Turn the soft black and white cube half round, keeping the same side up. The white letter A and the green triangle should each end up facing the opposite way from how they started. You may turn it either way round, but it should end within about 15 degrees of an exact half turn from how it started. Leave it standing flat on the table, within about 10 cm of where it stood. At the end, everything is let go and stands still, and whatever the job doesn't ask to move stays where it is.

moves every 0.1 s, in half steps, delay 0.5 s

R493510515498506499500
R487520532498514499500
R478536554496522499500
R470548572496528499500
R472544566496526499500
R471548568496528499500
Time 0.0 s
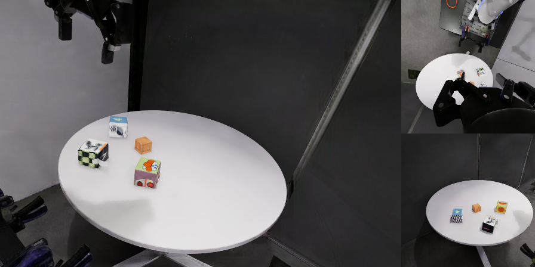C526 R451520352483597514407479531084e373454262

R470550570496532499500
R469552576496534499500
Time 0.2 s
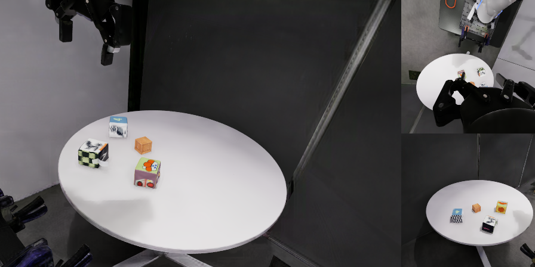C526 R451521353483598514408479534084e373454262

R466558577496536499500
R466560577496536499500
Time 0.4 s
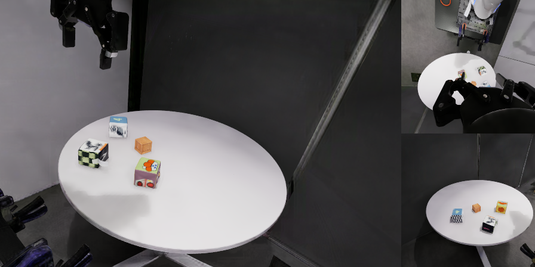C526 R448526359485598513411481541084e373453264

R467562575496536501500
R469564574496536501500
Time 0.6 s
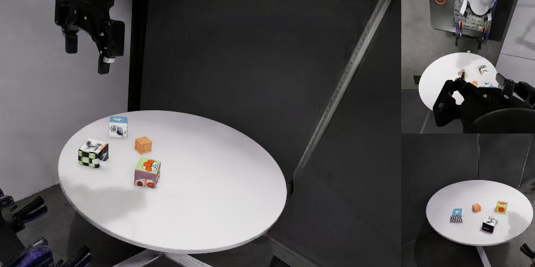C526 R446529364486598513414482547084e374452267

R469566574496536501500
R469566574494534500500
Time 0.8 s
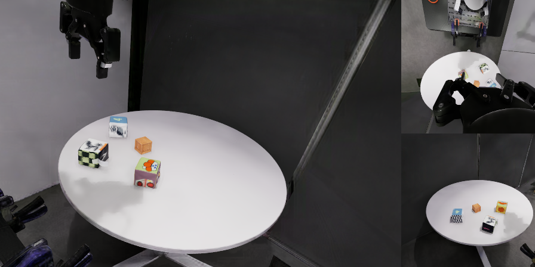C526 R444533369488598513418483555084e374451269

R470568572494534500500
R470570572496536499500
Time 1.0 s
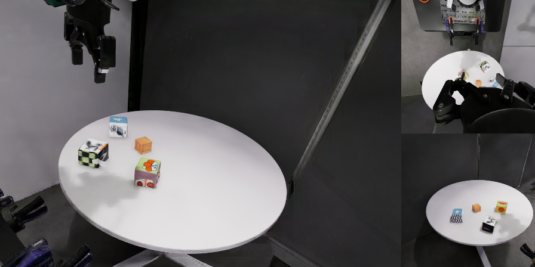C526 R442537373489599513422484560084e375450272

R470572570496536499500
R471574568496536501500
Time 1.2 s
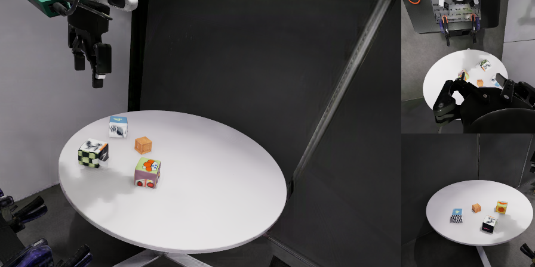C526 R440541378490599512427485567084e376449275

R472576566496536501500
R472576566496536501500
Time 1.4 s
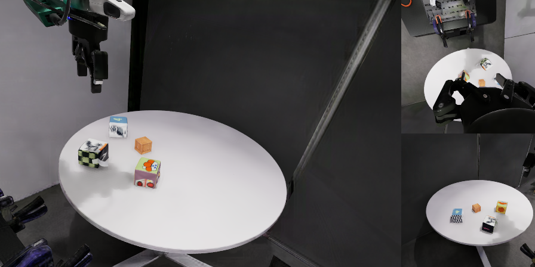C526 R438546383492599511433486573084e378448280

R474576567496536501500
R476578566494536500500
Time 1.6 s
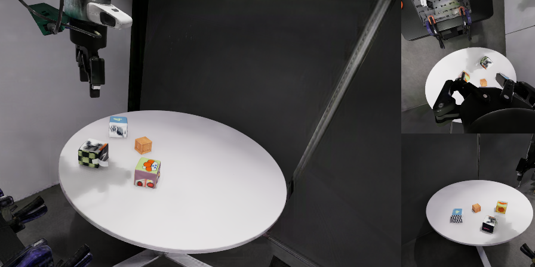C526 R435553389494599510440488579084e380447286

R478578566494534500500
R483580564494534498500
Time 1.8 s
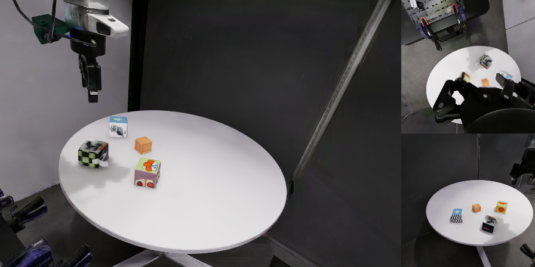C526 R434557392495599509445489583084e382446290

R483582564494534498500
R484584562494534498500
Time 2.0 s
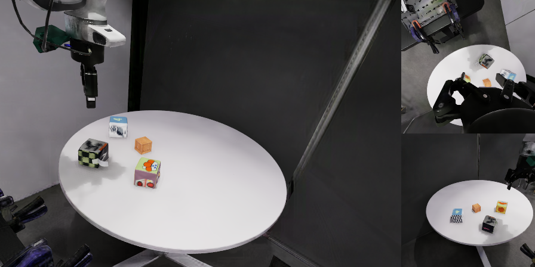C526 R431563396496600509453490588084e384446295

R482586560494534498500
R483588558494534498500
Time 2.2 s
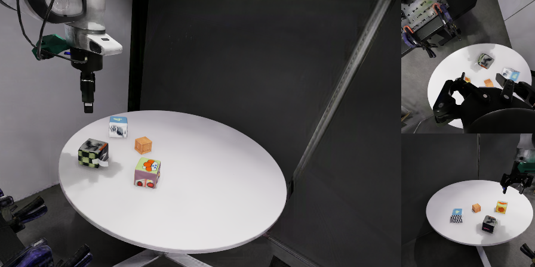C526 R429569400496600508461491592084e386446301

R484584554494532498500
R489564545494524498500
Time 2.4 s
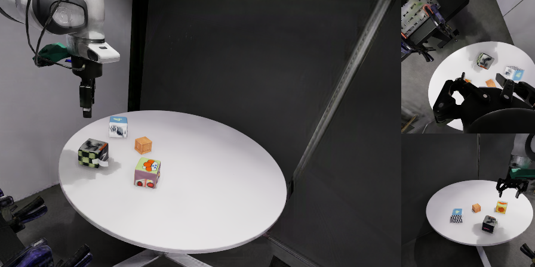C526 R427576405497600506471493595084e390447308

R493554540496522499500
R497546535496520499500
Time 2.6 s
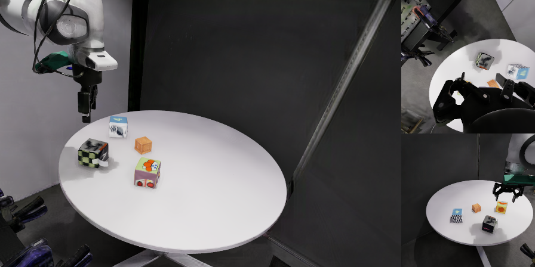C526 R426582408498600505479495598084e393449315

R499540529498518499500
R500536525499516497500
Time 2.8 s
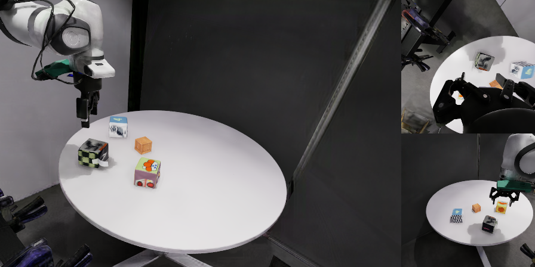C526 R425587411499600504485496599084e396450319

R501532521499514497500
R503526518499512497500
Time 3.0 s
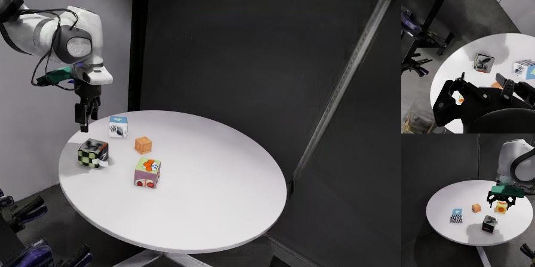C526 R423593413499600503491497600084e398453324

R501522517499510497500
R501520515499508497500
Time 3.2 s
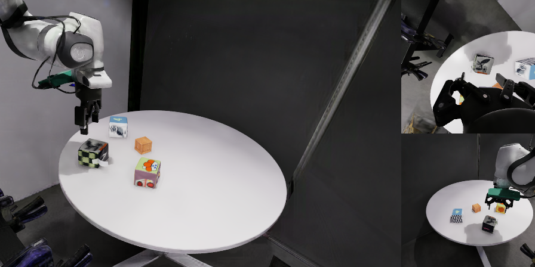C526 R423597415499600502496498600084e400455329

R501518515499508497500
R501518515499508497500
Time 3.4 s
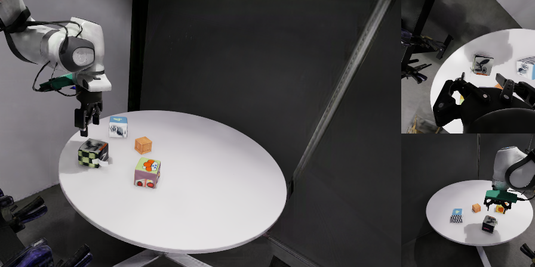C526 R422599416499600501500499600084e401456331

R504514514499506497500
R504508512
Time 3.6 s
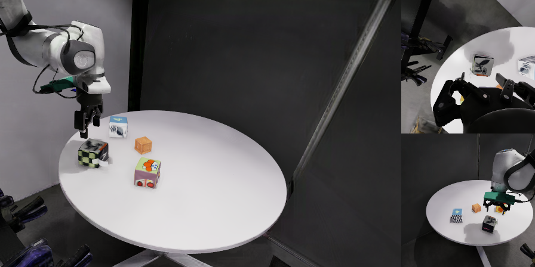C526 R422601417499600501501499600084e401457332

R506504508
R504502508
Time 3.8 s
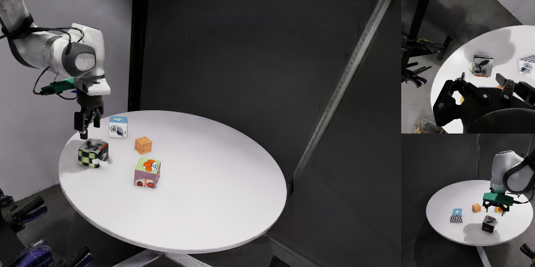C526 R422602418499600500504500600084e402458334

R504500506
R504500506
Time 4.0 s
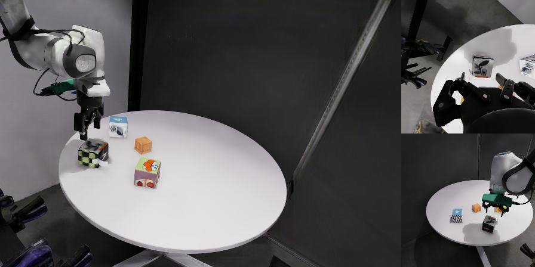C526 R422603418499600500505500600084e402458335

R503500505
hold
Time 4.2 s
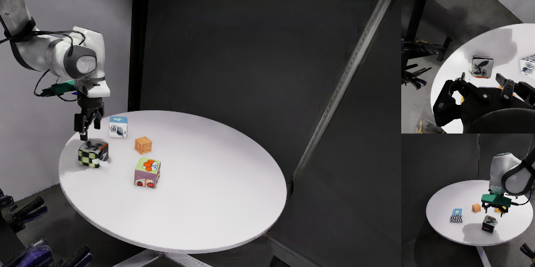C526 R422604418499600500505500600084e402459335

hold
hold
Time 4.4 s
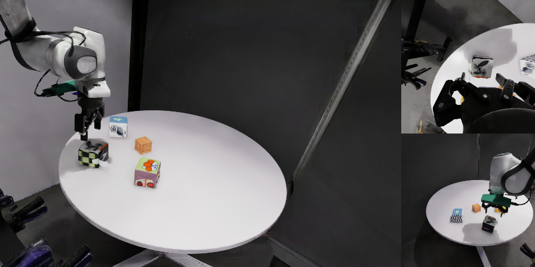C526 R422604419499600500505500600084e402459336

hold
hold
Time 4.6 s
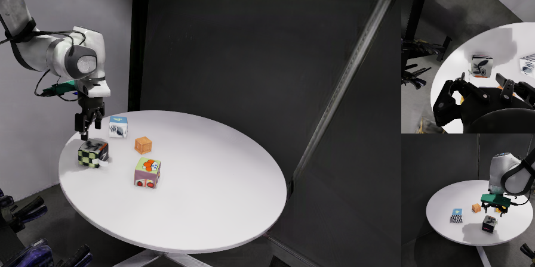C526 R422604419499600500506500600084e402459336

R498520506
R496536513
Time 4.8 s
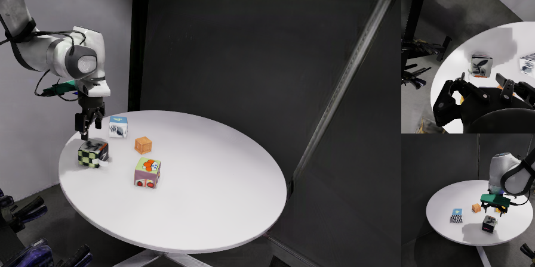C526 R422604419500600500506500600084e402459336

R494548517
R494550519
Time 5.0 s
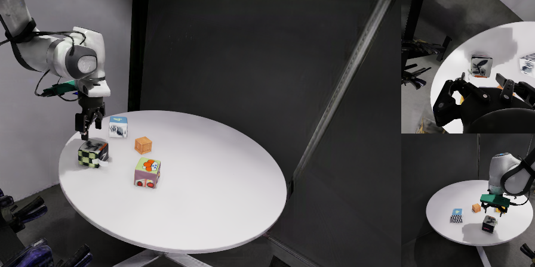C526 R422604419500600500506500600084e402459337

R496542518
R499532515
R502524513
R503520509
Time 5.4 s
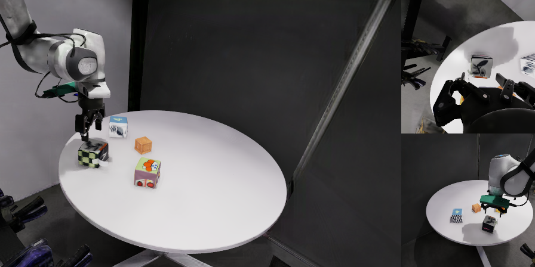C526 R422607420500600500506500600084e402461339

R503518509
R502518507
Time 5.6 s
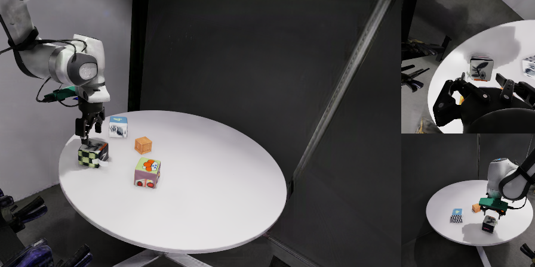C526 R421611421500600499506501600084e403463341

R500518506
R501516504
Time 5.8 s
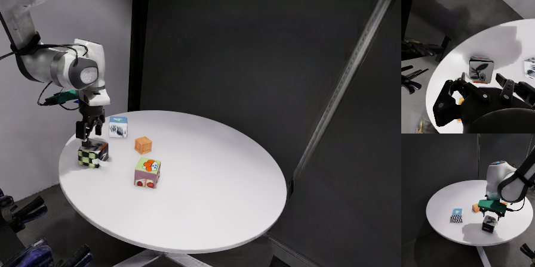C526 R421613422500600499506501600084e404464343

R501510504
R501506503
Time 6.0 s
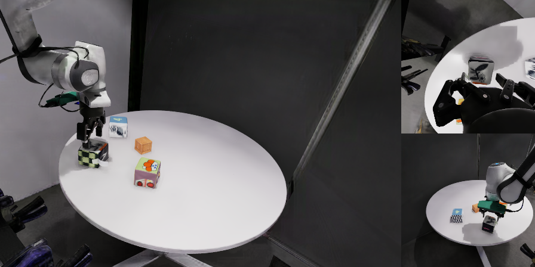C526 R421614422500600499506501600084e404465344

hold
hold
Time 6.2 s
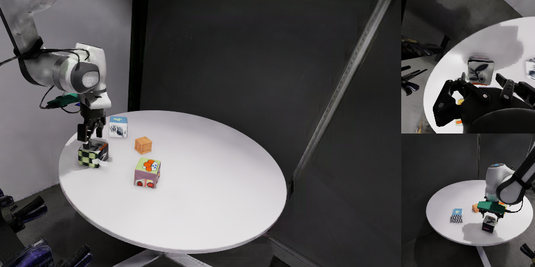C526 R422615423500600499506501600084e404466345

hold
hold
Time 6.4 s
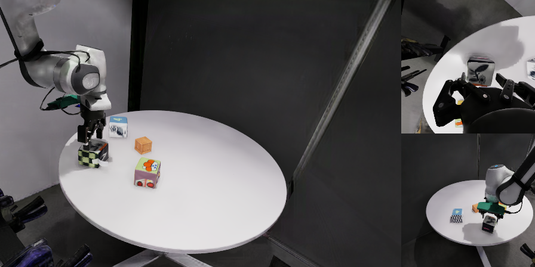C526 R421617423500600499506501600084e405467346

hold
hold
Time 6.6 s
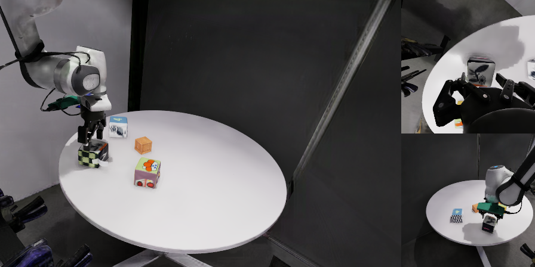C526 R422617423500600499506501600084e405467346

hold
R499510502
R499520502
R499530502
R499534504
R501532504
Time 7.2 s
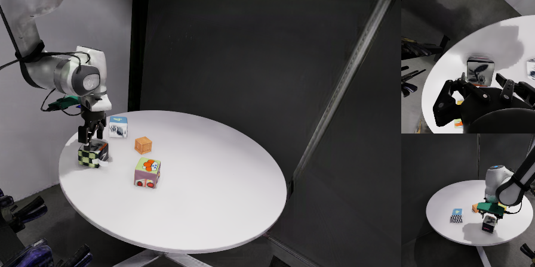C526 R422617423500600500506500600084e405467346

R503524505
R503520505
R503518505
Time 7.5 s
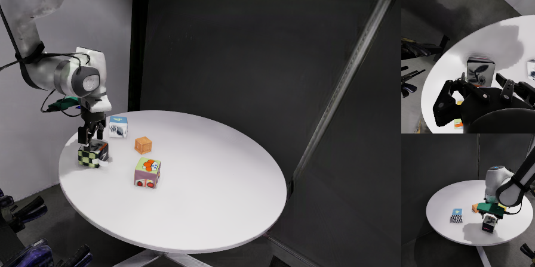C526 R422619423500600500506500600084e405468347

R501518504
R501512504
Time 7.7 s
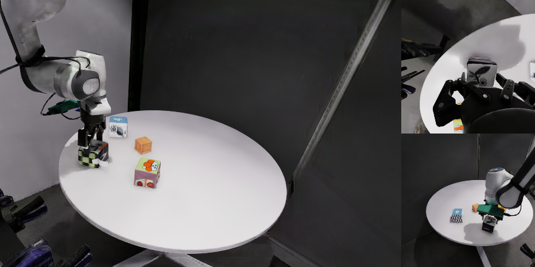C526 R421620423500600500506500600084e405469348

R501508503
R502500501500500500460
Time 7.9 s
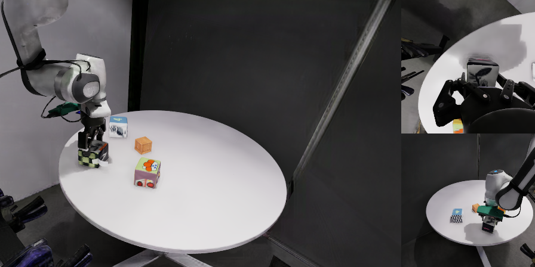C526 R421623423500600500506500600084e406470349

R501496498500500500460
R501494498500500500460
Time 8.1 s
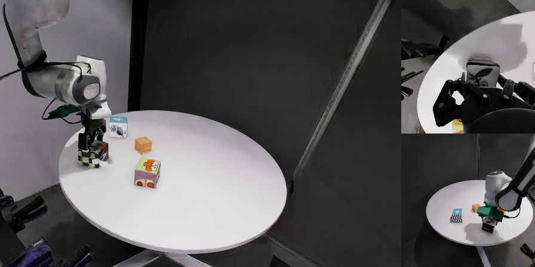C526 R422624423500600500506500600084e406471350

R501494498500500500460
R499494497500500500460
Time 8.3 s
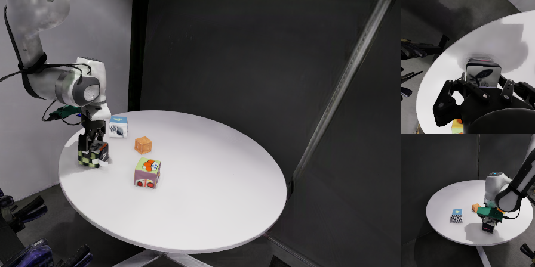C526 R421625423500600500506500600084e406472351

R499494497500500500460
R499494497500500500460
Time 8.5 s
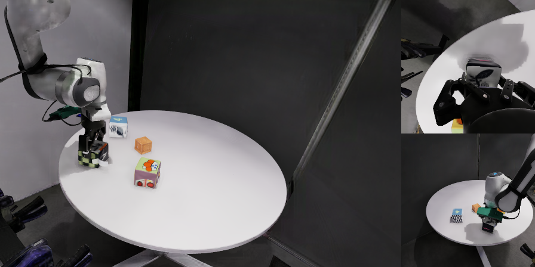C526 R422625423500600500506500600077e406472351

R499494497
R499494497
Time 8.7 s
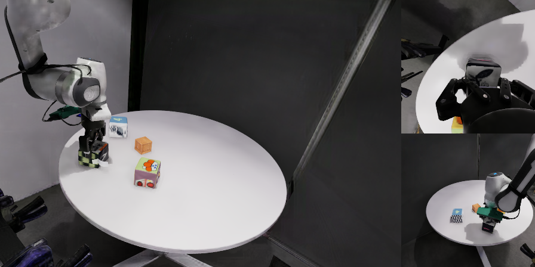C526 R422625423500600500506500600068e406472351

R499494497
R499496497
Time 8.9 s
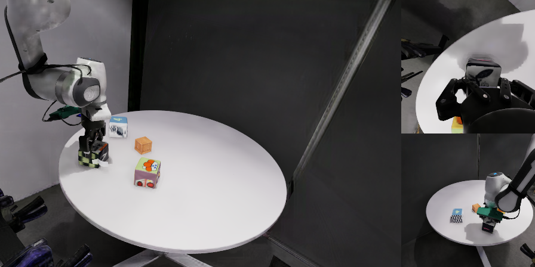C526 R422625423500600500506500600068e406472351

R499496497
R499496497
R499496496
R499498496
R499498496
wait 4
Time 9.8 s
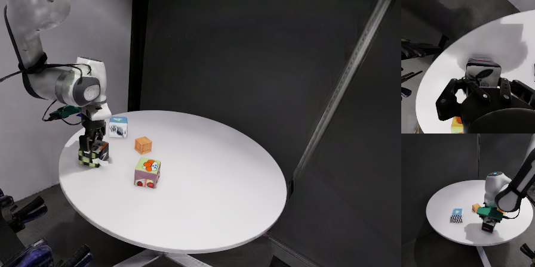C526 R422625424500600500506500600068e406472351

hold
R500486500
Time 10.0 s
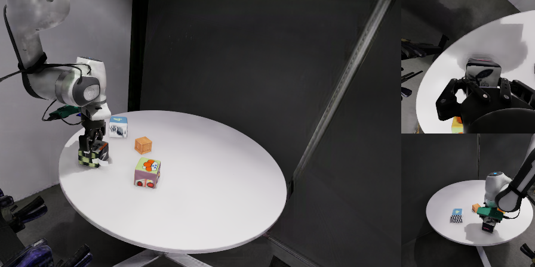C526 R422624423500600500506500600068e406472351

R500470500
R500458500500484500490
R499452497498468499490
R497464495498422499490
R497478495497384501490
R500492494497360501490
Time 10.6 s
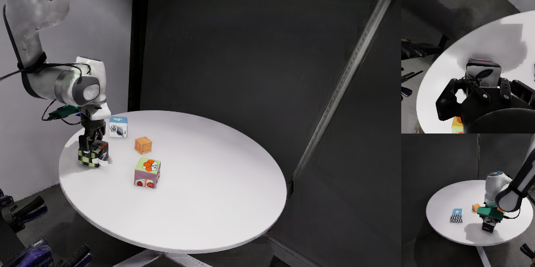C526 R422624423500600500506500600068e406471350

R504500493499350504490
R506502496499344504490
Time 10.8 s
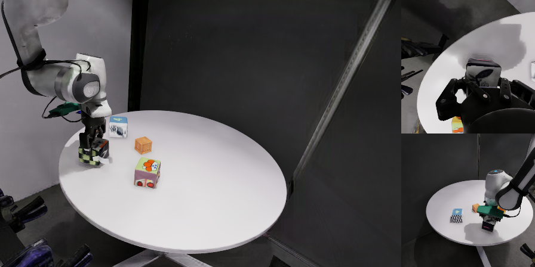C526 R422620424501600501501499600068e405469348

R503504499499342504490
R501506503499340504490
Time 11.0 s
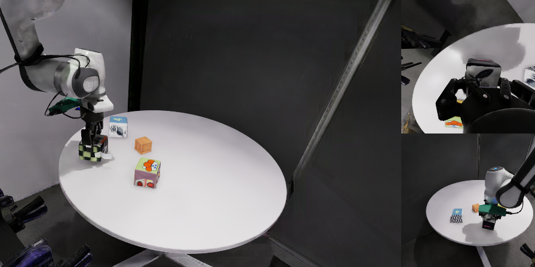C526 R421618424501600500484500599068e405468347

R500508506499340504490
R499510508499340504490
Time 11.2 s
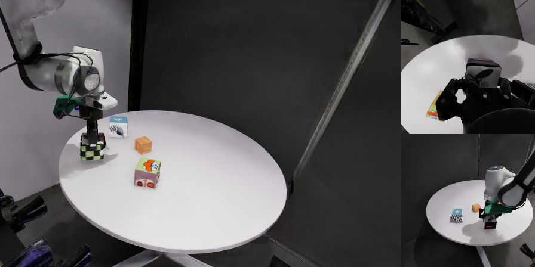C526 R421617424502600500442501582068e408467345

R500510513499340504490
R499510515501342504490
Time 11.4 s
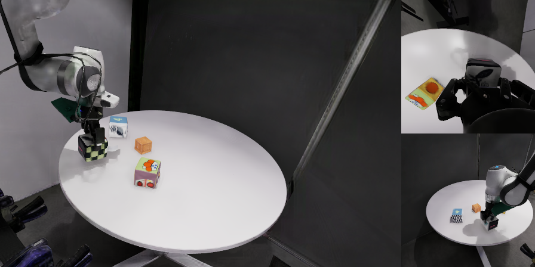C526 R421617423501600500421501561068e410467344

R500508519500342506490
R501508521500342506490
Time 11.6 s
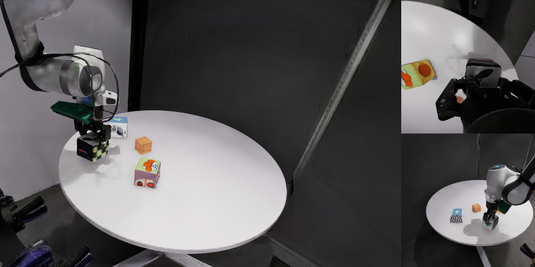C526 R421616422501600500401501514068e414467342

R503508524500340506490
R502518526502372507490
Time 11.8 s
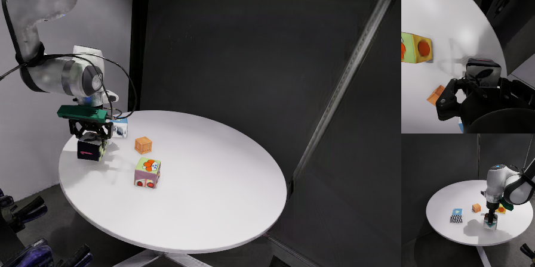C526 R421616421502600499404501473068e416468341

R502528526502406507490
R500528525502442507490
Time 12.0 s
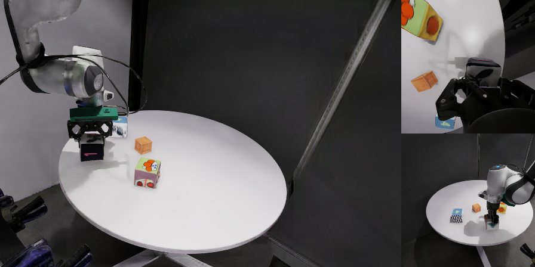C526 R420616421502600499422501437068e419468340

R499528527504466508490
R499526527504482506490
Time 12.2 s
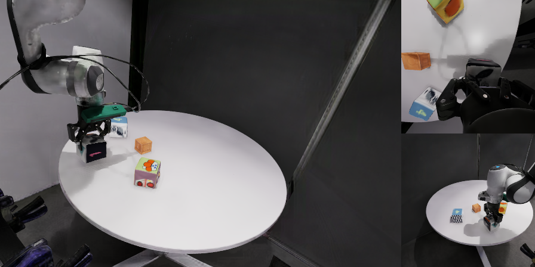C526 R420616420502600498445500417068e421469339

R501524528504490506490
R501524528504494506490
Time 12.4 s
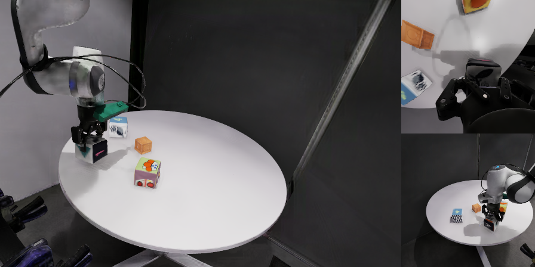C526 R421617420502600498475499403068e424470339

R503520528504496506490
R504522527505496504490
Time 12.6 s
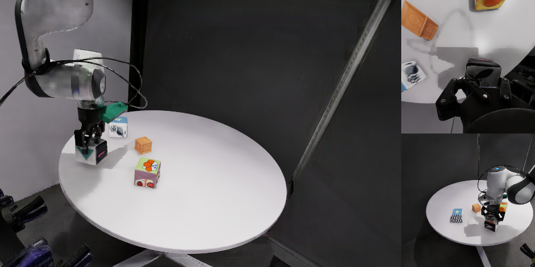C526 R420620420502600498490498401068e426472339

R506522527505496504490
R504518527505496504490
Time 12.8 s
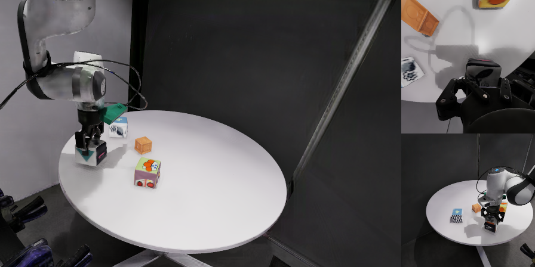C526 R420621420502600497492498400068e427473340

R503516528505498504490
R501512530505498504490
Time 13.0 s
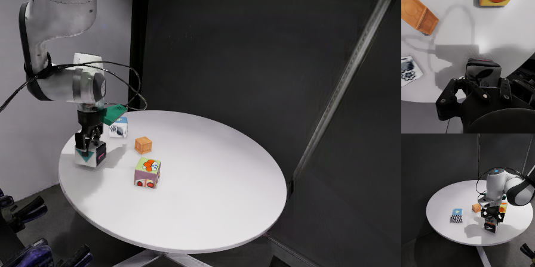C526 R420621420501600497493497400068e427474340

R503510528505498504490
R501510528505498504490
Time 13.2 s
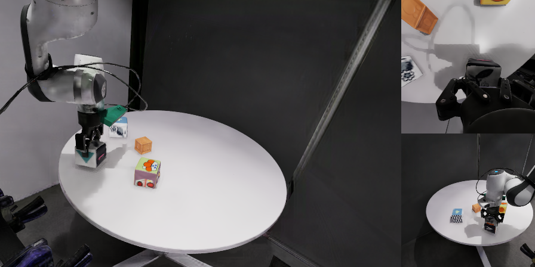C526 R420622420501600497493497400068e428474341

R501510528505498504490
R500510525505498504490
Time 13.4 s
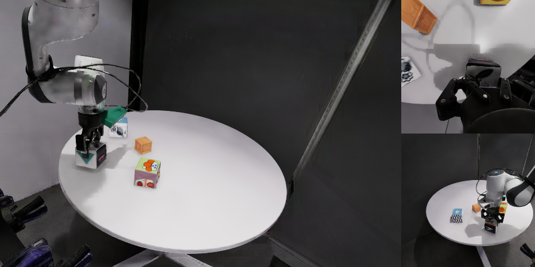C526 R420623419501600497493497400068e428475341

R500508519
R499506510
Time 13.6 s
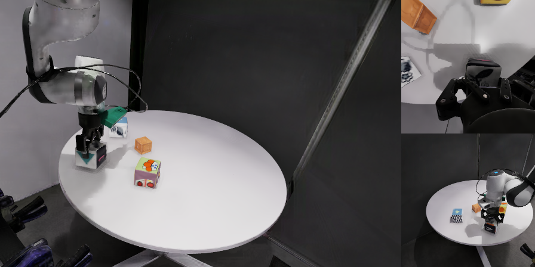C526 R420623420501600497493497400068e428475341

R501502504
hold
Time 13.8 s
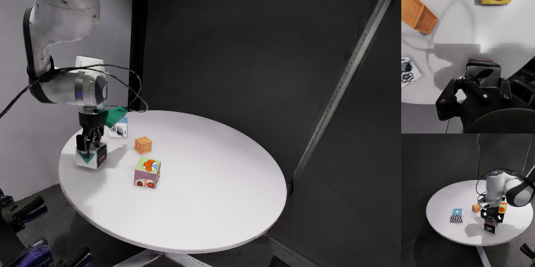C526 R420623420501600497493497400068e428475341

hold
R499498497
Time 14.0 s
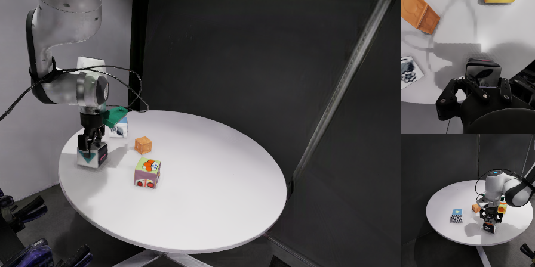C526 R421624423500600499494499400068e429477342

R499498496
R499498496
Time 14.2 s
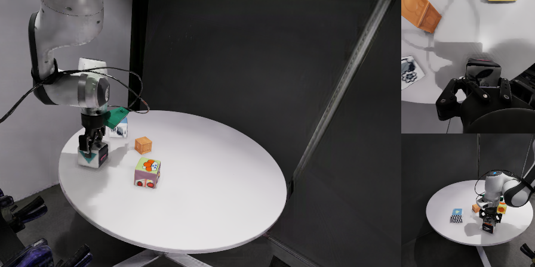C526 R421625423499600499494499400068e430478342

R501498496
R501498496
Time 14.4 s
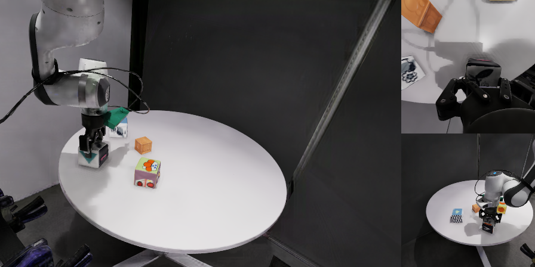C526 R421625424499600499494499400068e430478342

R501498496
R499498496
R499496496501500498515
R499496496501500498515
R499496496501500498515
R501496496501500498510
R501496496
R503496499
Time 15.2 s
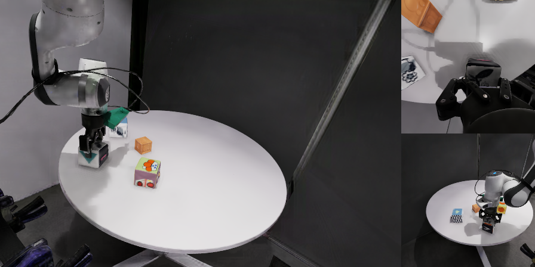C526 R421625424499600499494499400068e430478342

hold
hold
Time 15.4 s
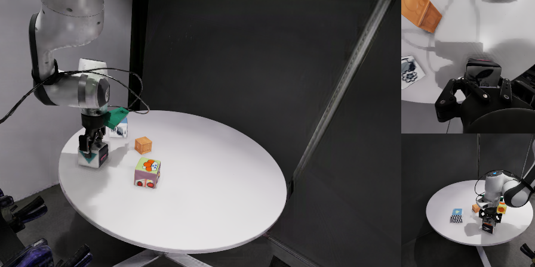C526 R420625423499600500494500400082e430478342

hold
hold
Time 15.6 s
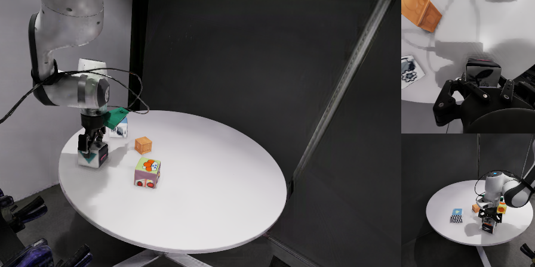C526 R420625423499600500494500400083e429478342

hold
hold
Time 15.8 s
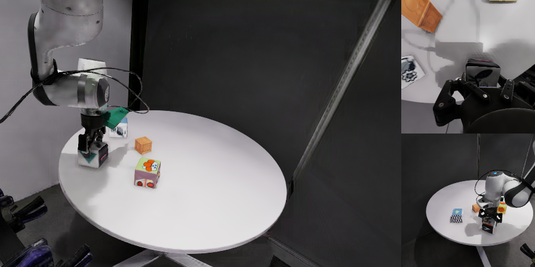C526 R421625423500600500495500400083e429477342

R499492497
R497484497
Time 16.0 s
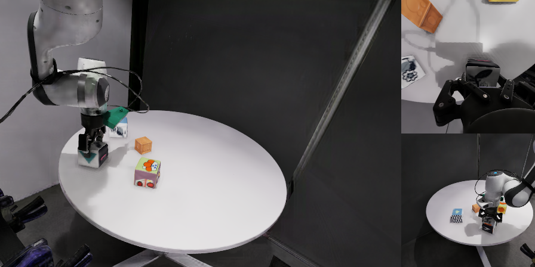C526 R421624423500600500495500400083e429477342

R497474495
R496464492
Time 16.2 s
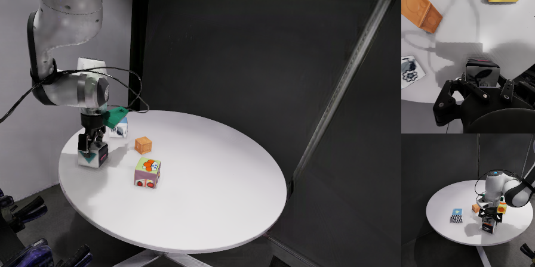C526 R421624423500600500494500400083e429477342

R494450492
R491440489
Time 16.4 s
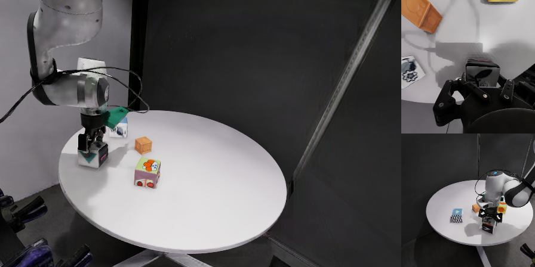C526 R421624423500600500494500400083e429477342

R494420485
R497402482494498504500
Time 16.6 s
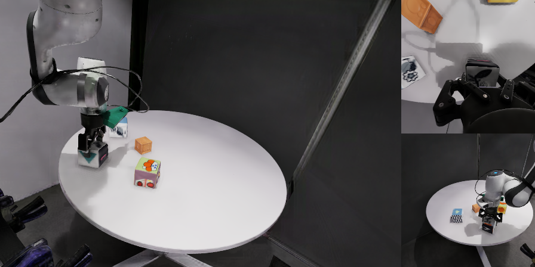C526 R421624423501600500494500400083e428476342

R500388481494498504500
R500378481495496503500
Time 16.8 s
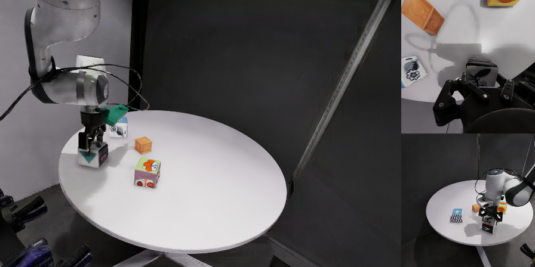C526 R421621423501600501494501400083e427474341

R500410481495496503500
R498446480495496503500
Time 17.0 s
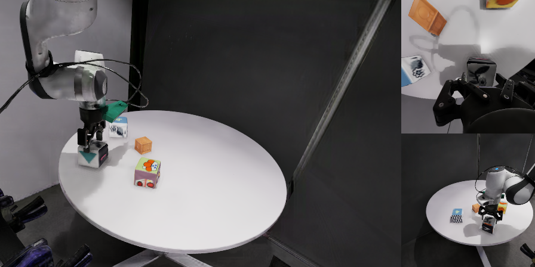C526 R420618424501600502493502400083e426472339

R496476482495496503500
R494494485496496505500
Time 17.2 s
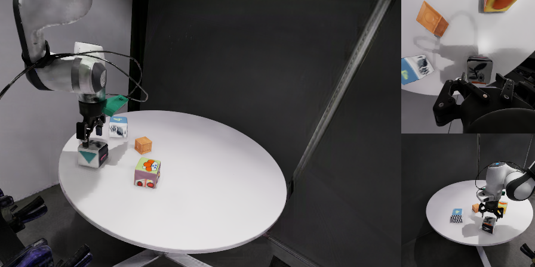C526 R420611424501600502492502400083e425469336

R493498489496496507500
R496496494497496508500
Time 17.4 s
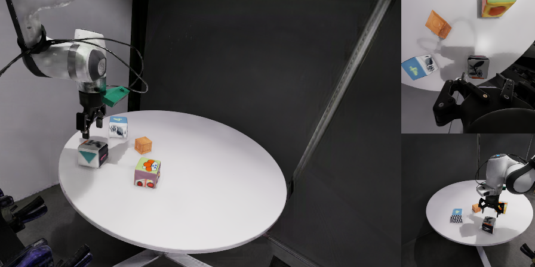C526 R421601424501600501492502400083e421464331

R497494497498496506500
R497496501
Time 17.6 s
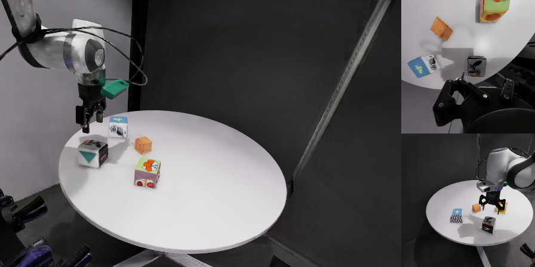C526 R421598423503600501492501400083e419461329

hold
R497500503
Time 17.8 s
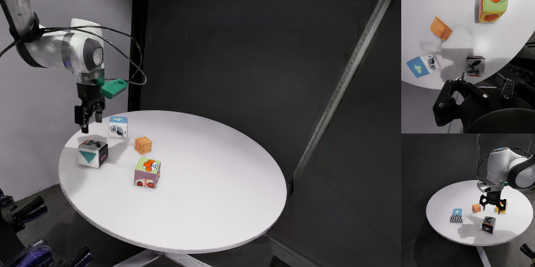C526 R420599422502600500493501400083e419461329

R499500504
hold
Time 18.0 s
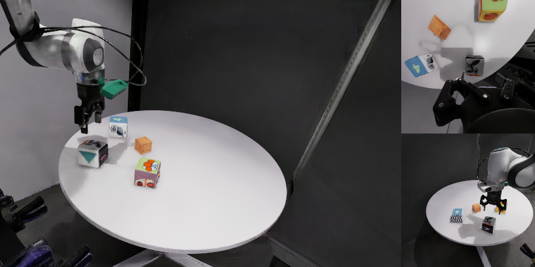C526 R420599421501600500493500400083e419461329

hold
hold
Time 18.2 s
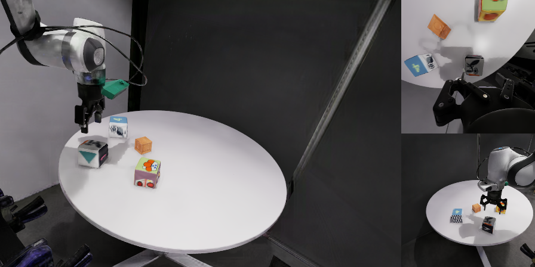C526 R420598421500600500494500400083e419461328

hold
hold
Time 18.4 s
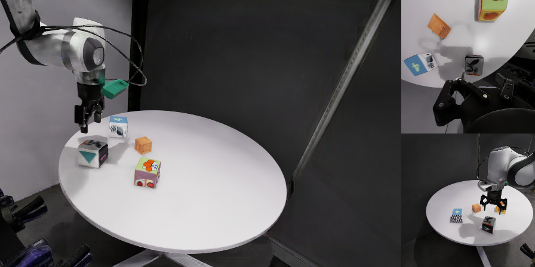C526 R420598421500600500494500400083e419461328

hold
hold
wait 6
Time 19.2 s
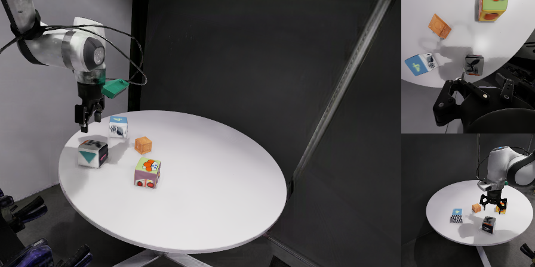C526 R420598421500600500494500400083e419461328

hold
hold
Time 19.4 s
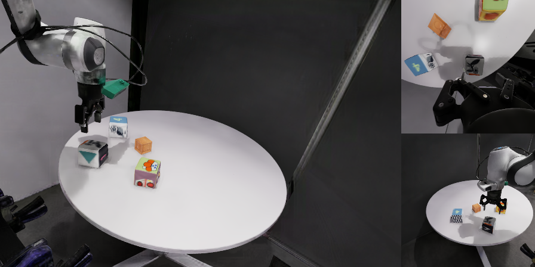C526 R420598422500600500494500400083e419461328

hold
hold
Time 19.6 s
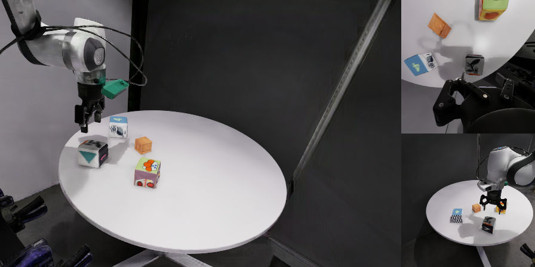C526 R420598422500600500494500400083e420461328

hold
hold
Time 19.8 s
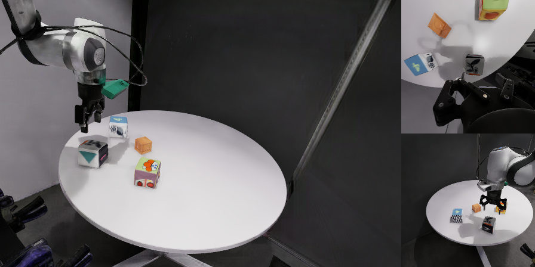C526 R420598422500600500494500400083e420461328

done
